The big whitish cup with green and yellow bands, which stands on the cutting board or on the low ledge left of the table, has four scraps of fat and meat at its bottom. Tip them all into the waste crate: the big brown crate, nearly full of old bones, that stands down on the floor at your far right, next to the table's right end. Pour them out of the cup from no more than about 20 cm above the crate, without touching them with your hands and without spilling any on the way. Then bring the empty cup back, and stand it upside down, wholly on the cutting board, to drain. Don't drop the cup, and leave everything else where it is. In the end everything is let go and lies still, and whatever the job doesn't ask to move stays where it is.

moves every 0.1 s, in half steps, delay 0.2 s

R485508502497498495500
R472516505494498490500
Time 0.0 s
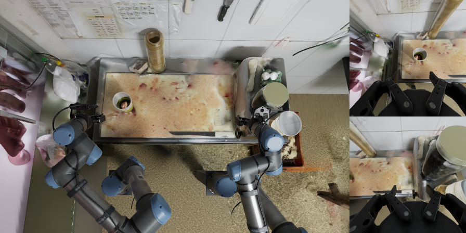C577 R597761310502587549600499497087 L399765311500589546600500500088

R438530509493494478500
R416538514493494469500
R384548518503486457500
R372552523512484452500
R357560525533478451500
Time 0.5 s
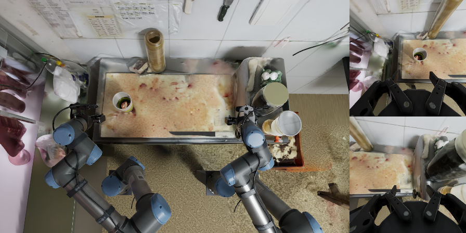C577 R586766312513588546599484501087 L399765311500589546600500500088

R357558527544478456500
R352560528560474466500
R352556528567474472500
R349558527574472484500
R349556525575474490500
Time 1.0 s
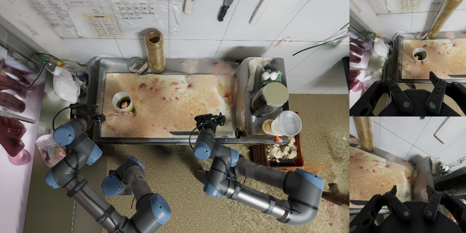C577 R554779318530561573587451506087 L399765311500589546600500500088

R349558525574472500500
R347558525571470504500
R347558525566466509500
R348556523560464509500
R346558522549458509500
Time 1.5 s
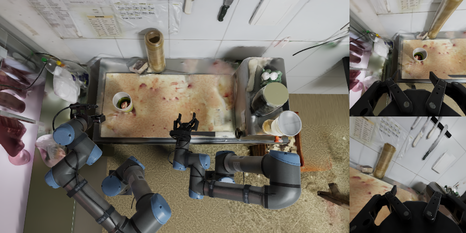C577 R520792324513509599585448494087 L399765311500589546600500500088

R348560523542452507500
R346562522528446505500
R348564521519444505500
R346562520501442504500
R348566521493440502500
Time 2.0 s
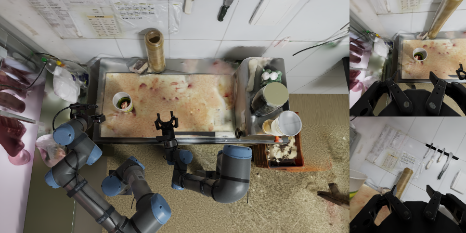C577 R485805329478475594588453508087 L399765311500589546600500500088

R351568524477440500500
R358576523469442498500
R374592524457448497500
R389608521449452497500
R415624519443458498500
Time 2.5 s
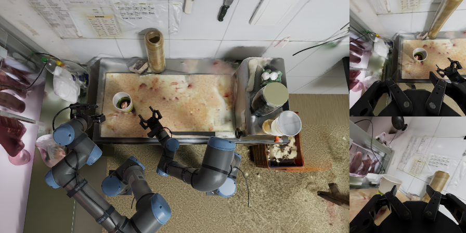C577 R452821334438485577575459552087 L399765311500589546600500500088

R430626517439462497500
R455618513443472496500
R468604510450480495500
R486576505466490497500
R491554504476492498500
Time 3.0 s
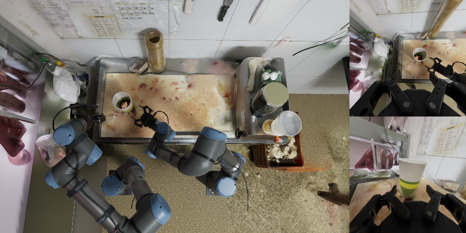C577 R435847338418516555553488584087 L399765311500589546600500500088

R498526501490496499500
R497512503
hold
hold
hold
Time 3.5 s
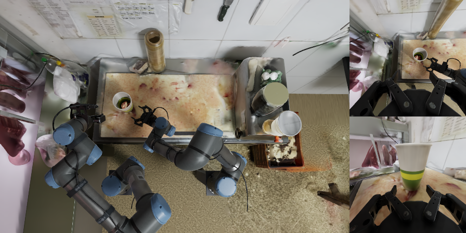C577 R433856338416524548549500587087 L399765311500589546600500500088

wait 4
R490510508
R477520517
R462536527
R457544532
R456542534
R459534533
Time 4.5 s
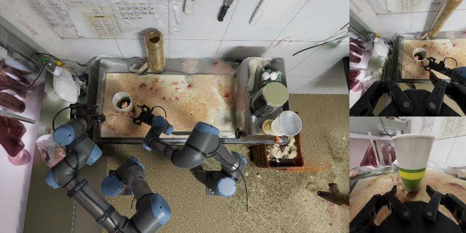C577 R429860342416524548550500587087 L399765311500589546600500500088

R465520524
R468512519
R474504514
R476502512
R481500510
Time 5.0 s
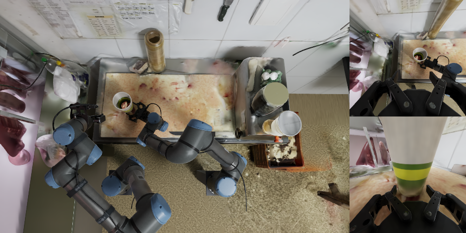C577 R420866348416524548550500587087 L399765311500589546600500500088

R481500510
R488500505
R494502500
R500502498500500500460
R500502498500500500460
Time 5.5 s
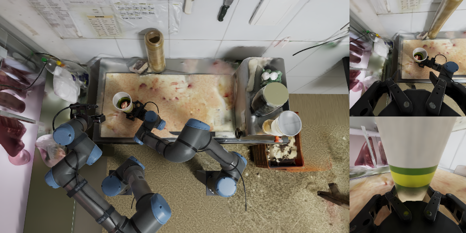C577 R416866350416524548550500587087 L399765311500589546600500500088

R500502498498500500460
R500502498498500500460
R500502498498500500460
R500500498500500500460
hold
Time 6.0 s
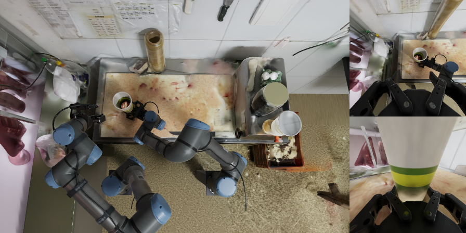C577 R416866350416524548550500587085 L399765311500589546600500500088

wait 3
R500482498
R500462498
R519422499
R535394501
R576380501
R603386502
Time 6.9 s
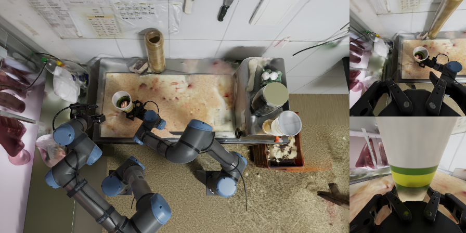C577 R418858350416525548550500587085 L399765311500589546600500500088

R626392501
R628394502
R630394500
R630396500
R628396500
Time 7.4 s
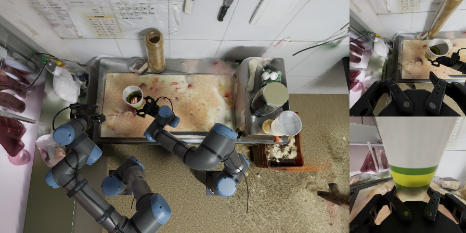C577 R443834350416525548550500587085 L399765311500589546600500500088

R630396500
R628396500
R630396500
R617404501
R607414501
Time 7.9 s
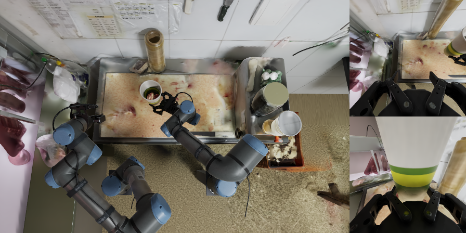C577 R472812350416525548550500587085 L399765311500589546600500500088

R574438500
R554452499
R523476500
R512484501
R500494500
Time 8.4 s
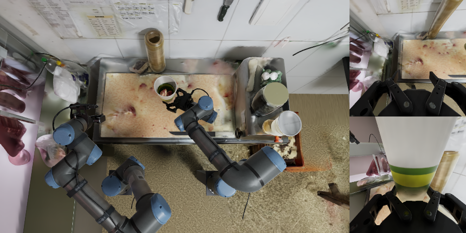C577 R491797350416525548550500587085 L399765311500589546600500500088

R500494500
R500496500
R500496500
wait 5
R515488500500502500490
R531474500500506500490
R566448500500510500490
R589434500500514500490
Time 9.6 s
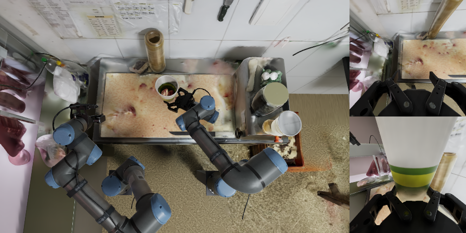C577 R493795350416524549550500587085 L399765311500589546600500500088

R616414499500520500490
R623404496500522500490
R632398499500524500490
R632398499500524500490
R633398497500526500490
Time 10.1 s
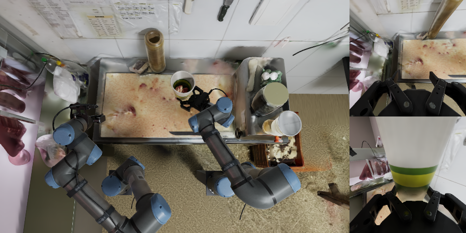C577 R515778350423524559561500579085 L399765311500589546600500500088

R633398497500526500490
R634398499500528500490
R634398501500528500490
R636400502500530500490
R637404504500530500490
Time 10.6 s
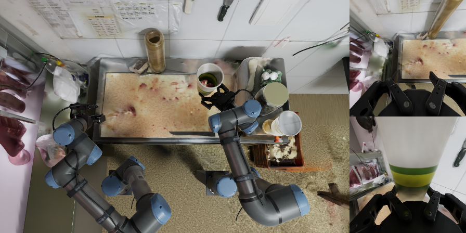C577 R545754350437524574576500565085 L399765311500589546600500500088

R643412497498534500490
R647420492498534500490
R653434483498538500490
R656440478500540500490
R659454468500544500490
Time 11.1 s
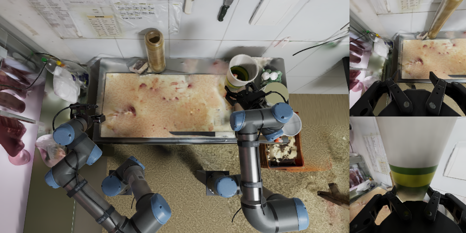C577 R577734349457525587590500544085 L399765311500589546600500500088

R660460463500544502490
R661476452498546501490
R662484449498546501490
R660500440498548500490
R658506437500550500490
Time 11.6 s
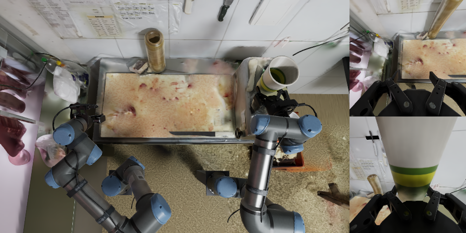C577 R613725341489525596599500512085 L399765311500589546600500500088

R657516435500552500490
R658518439500550500490
R661522444500550500490
R662522447500548500490
R659532450500546500490
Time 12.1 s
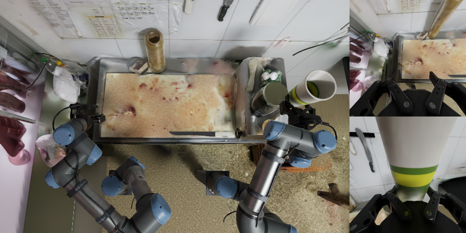C577 R649726327526525593596500473085 L399765311500589546600500500088

R659538450498542500490
R655552451498536501490
R653562450498532501490
R642576452498524501490
R636588452498518501490
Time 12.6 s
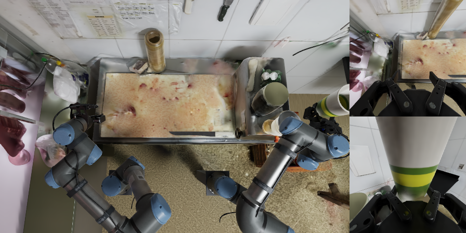C577 R684734315555525579582500443085 L399765311500589546600500500088

R625604454498508501490
R619614454498500501490
R608626464498490501490
R603632471498486501490
R599638478498484500490
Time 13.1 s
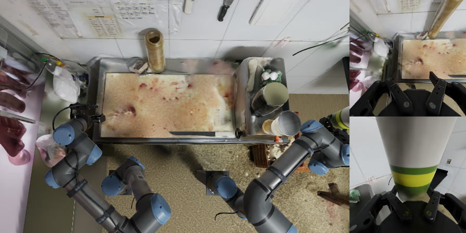C577 R714754305562526574577499436085 L399765311500589546600500500088

R596640479499484498490
R594640479500486494490
R591640476498488493490
R587642473496492491490
R585646474494494490490
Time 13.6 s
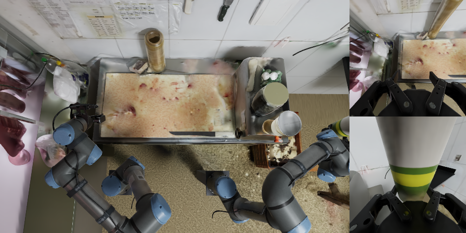C577 R736784299553525581584497446085 L399765311500589546600500500088

R581648473493496488490
R579650473493498488490
R573650471491500485490
R571652473491502485490
R572652475487504484490
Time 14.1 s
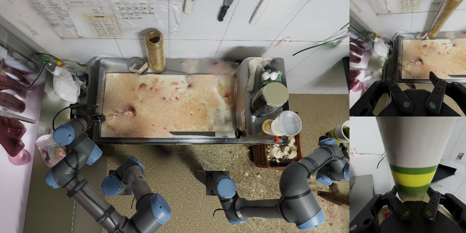C577 R754817293552524582585486449085 L399765311500589546600500500088

R576652476487504484490
R578652479487506484490
R576654476487506484490
R576652478487506484490
R576652476487504484490
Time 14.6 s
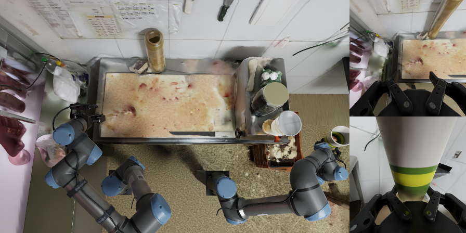C577 R771850288558524578581471449085 L399765311500589546600500500088

R578652479487504484490
R576654478487506486490
R578652479487506486490
R576654476487504486490
R569638479487504486490
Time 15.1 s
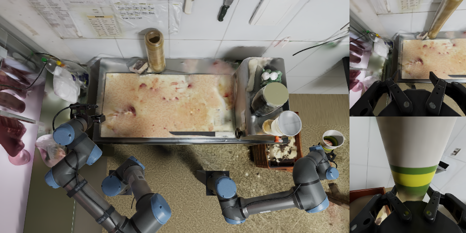C577 R789883283564524573574456449085 L399765311500589546600500500088

R561628480486504488490
R541594486491504494490
R530568489493502494490
R510534494
R505518497
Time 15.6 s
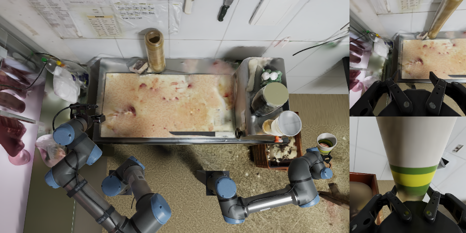C577 R803909279568524569568445452085 L399765311500589546600500500088

R499508498
R499506498
R498506500
R498504500
R498504500
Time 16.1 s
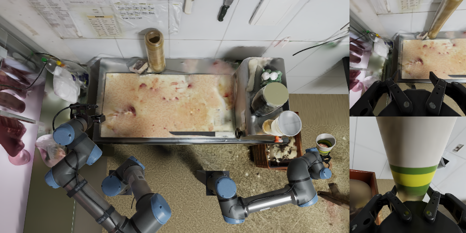C577 R804912279569524569568444452085 L399765311500589546600500500088

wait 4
R502514499495498495490
R504526499489496487490
R511550497474494473490
R514566495464492462490
R514584493453490449490
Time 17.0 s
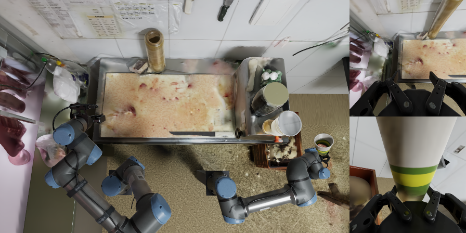C577 R804916278569524569566439456085 L399765311500589546600500500088

R509588496448486443490
R503582497445484441490
R500572500443482440490
R492552506446480439490
R489536512447478439490
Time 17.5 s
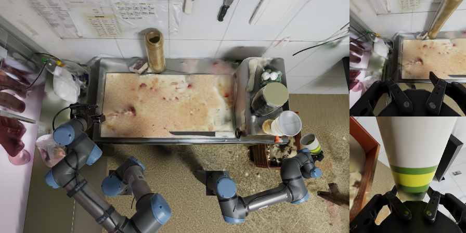C577 R806934277571521567536407491085 L399765311500589546600500500088

R478500521452472438490
R472476528454470439490
R461452538457466435490
R462436542461466434490
R453434546464464433490
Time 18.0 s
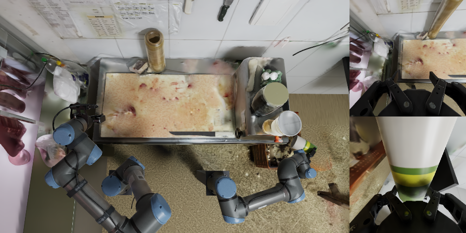C577 R802939281567516573493404528085 L399765311500589546600500500088

R449436545468464432490
R442444543471464429490
R440446542475462428490
R442454535478466432490
R445460529482470440490
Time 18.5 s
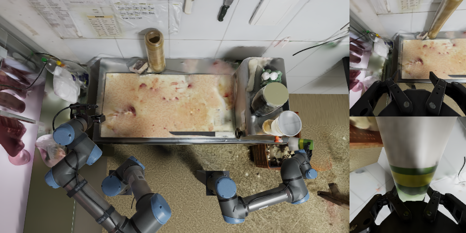C577 R789926291549506587433438541085 L399765311500589546600500500088

R460472521489480456490
R471478515492486467490
R490486508496494484490
R497490503498496491490
R501482496500502506490
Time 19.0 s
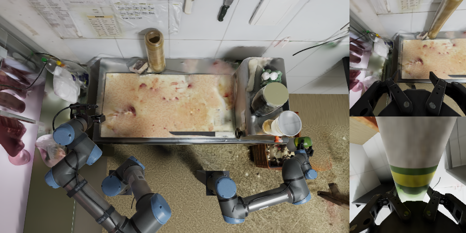C577 R779920296533501594409472532085 L399765311500589546600500500088

R502470492501504513490
R497450481500508531490
R500430475500510539490
R495406464498514555490
R494388457498518564490
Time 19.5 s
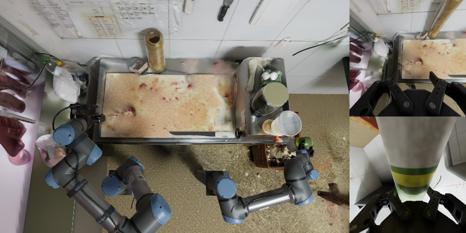C577 R778915295535505594413463534085 L399765311500589546600500500088

R491370448499522576490
R490360444498526580490
R490358442498528582490
R490362444496530580490
R491372448496530573490
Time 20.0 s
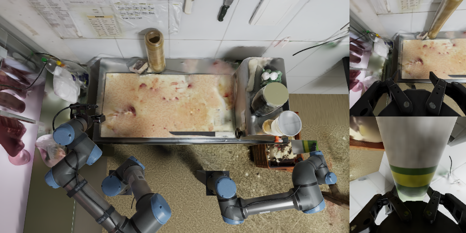C577 R775889284541527587452425546085 L399765311500589546600500500088

R492376452495528567490
R492396459494524554490
R494410466497520545490
R496438476496514530490
R498452483498510522490
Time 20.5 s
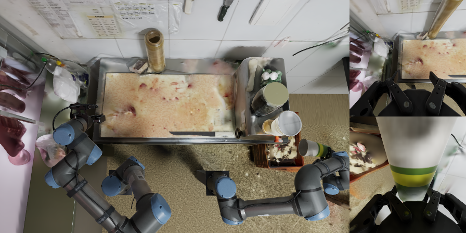C577 R773865274537550578504415553085 L399765311500589546600500500088

R500476492498504510490
R501484494
R502494499
R500496498
R500496500
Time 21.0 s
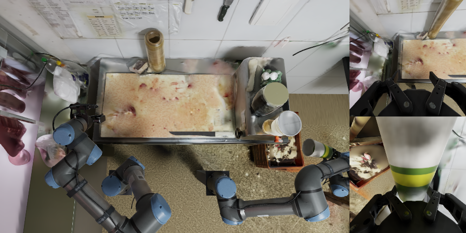C577 R772857270534558574521418554085 L399765311500589546600500500088

hold
R500496500
R502496500
hold
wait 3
R493484502500502500490
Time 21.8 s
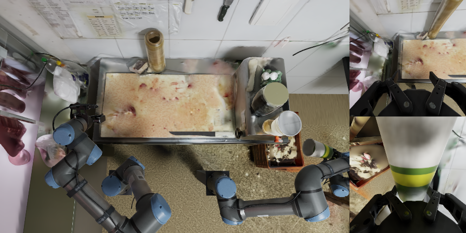C577 R772856270534558574521418554085 L399765311500589546600500500088

R486466507499504498490
R469426515497508495490
R460400519498510493490
R447370523498514493490
R442360526498516491490
R435348529499516489490
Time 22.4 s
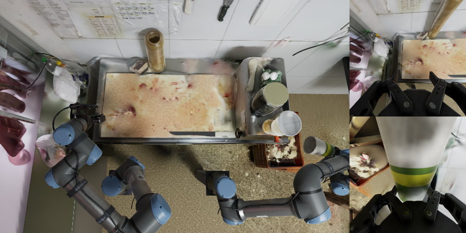C577 R767843273539558571521419554085 L399765311500589546600500500088

R437352527501516490490
R437350527502514490490
R437350527504514491490
R435350527505514489490
R435350527507514489490
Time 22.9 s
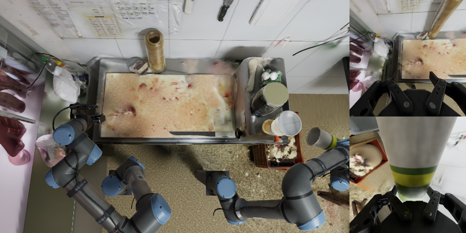C577 R753810279552554566522417551085 L399765311500589546600500500088

R435350529509514490490
R437352527511514490490
R435352529513514491490
R437352527515512489490
R434352533515510489490
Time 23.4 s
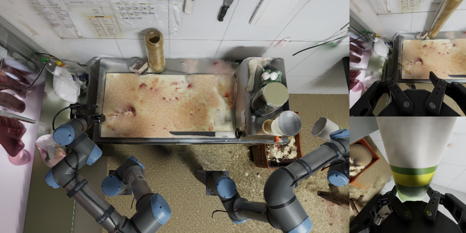C577 R738776285563546563520412544085 L399765311500589546600500500088

R434352539515508489490
R424358547515506489490
R416366547517502490490
R401378547515500489490
R393384547515498489490
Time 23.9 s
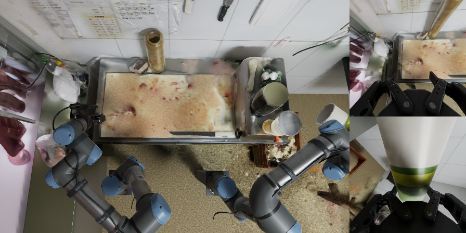C577 R723743293571533563515407532085 L399765311500589546600500500088

R380396550513494489490
R372406550513492491490
R361426549511488490490
R358436548511486490490
R350454546507482489490
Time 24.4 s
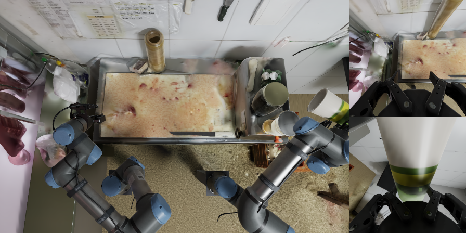C577 R697719304571520568507403522085 L399765311500589546600500500088

R346462545507480489490
R343476549505476489490
R344478553505472489490
R348480562504472491490
R347480564504472491490
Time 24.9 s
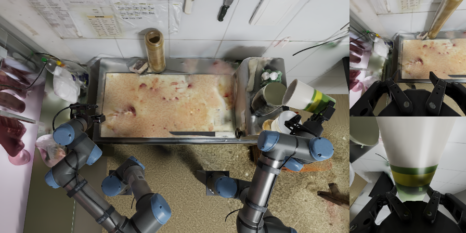C577 R663710315560510579495401517085 L399765311500589546600500500088

R350488569504474491490
R352494571503476488490
R353508576502478484490
R353516576503480480490
R359538573501484473490
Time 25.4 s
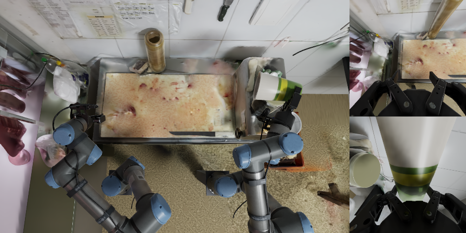C577 R629707330544504590484402512085 L399765311500589546600500500088

R362550572502488469490
R373576571497494462490
R381588571498498460490
R400612567493504453490
R414622563494506451490
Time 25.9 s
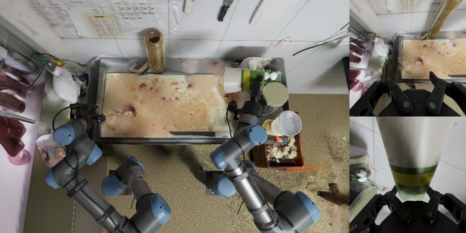C577 R598717346534494594461408509085 L399765311500589546600500500088

R431636561491510446490
R439636563491512446490
R444640566489516446490
R441638568489518448490
R441640568487518447490
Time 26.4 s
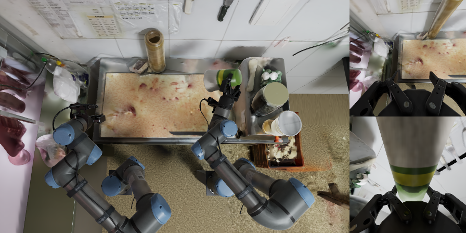C577 R581745361536486592430431517085 L399765311500589546600500500088

R441638568485520447490
R444638566484520448490
R441640568482522450490
R444642566481520454490
R442644566481520454490
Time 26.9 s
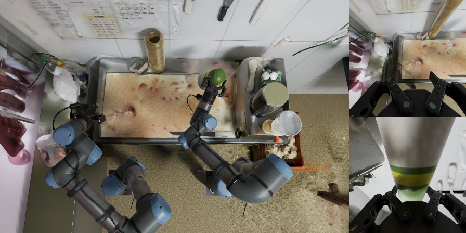C577 R568776376543479588412467535085 L399765311500589546600500500088

R456646551486516465490
R465652539489514472490
R482640520493508486490
R489626512496504491490
R498586501
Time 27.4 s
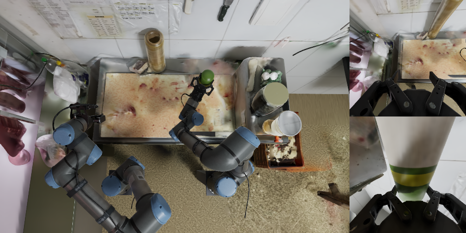C577 R558808388548476584413497549085 L399765311500589546600500500088

R500562500
R500532500
R500524500
R500516500
R500516500
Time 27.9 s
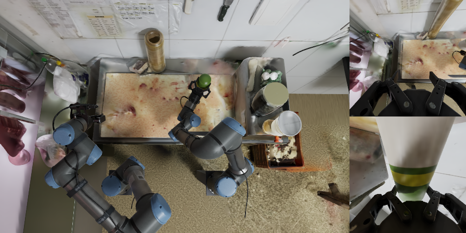C577 R557825388548476584413500550085 L399765311500589546600500500088

R498512500
R498506500
hold
hold
hold
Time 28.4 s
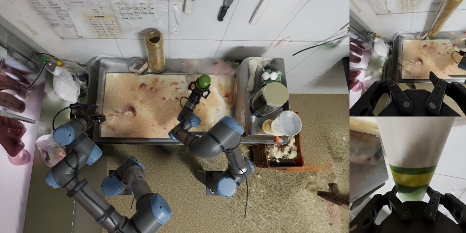C577 R557827388548476584413500550085 L399765311500589546600500500088

R500502500500500500514
hold
hold
hold
hold
hold
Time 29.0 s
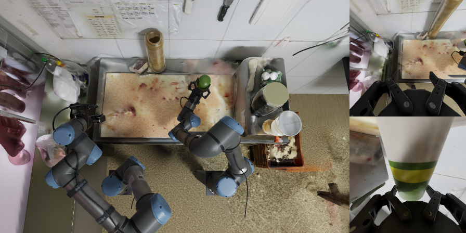C577 R557827388548476584413500550087 L399765311500589546600500500088

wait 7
R500482500
R500464500
R499440498
R499432498
R485412471
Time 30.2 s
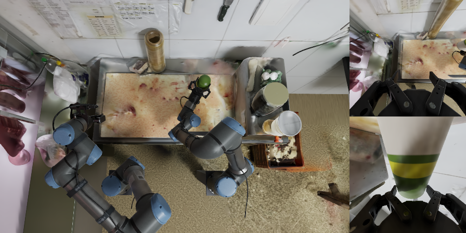C577 R557823388548476584413500550087 L399765311500589546600500500088

R470400449
R460392430
R462400432
R470424447
R479446462
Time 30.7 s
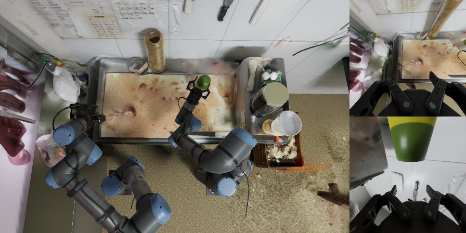C577 R552803380548476584413500550087 L399765311500589546600500500088

R492474483
R496488493
hold
hold
hold
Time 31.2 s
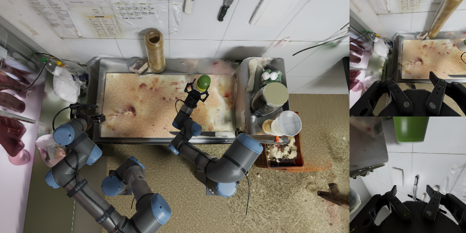C577 R548795373548476584413500550087 L399765311500589546600500500088

hold
hold
hold
hold
hold
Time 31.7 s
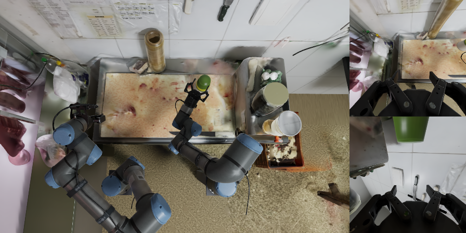C577 R548794373548476584413500550087 L399765311500589546600500500088

hold
hold
hold
hold
hold
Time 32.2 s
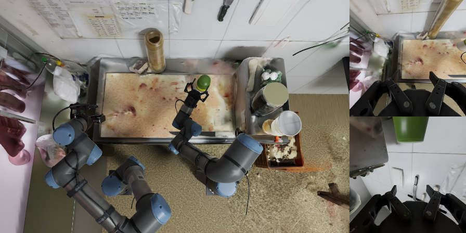C577 R548794373548476584413500550087 L399765311500589546600500500088

done
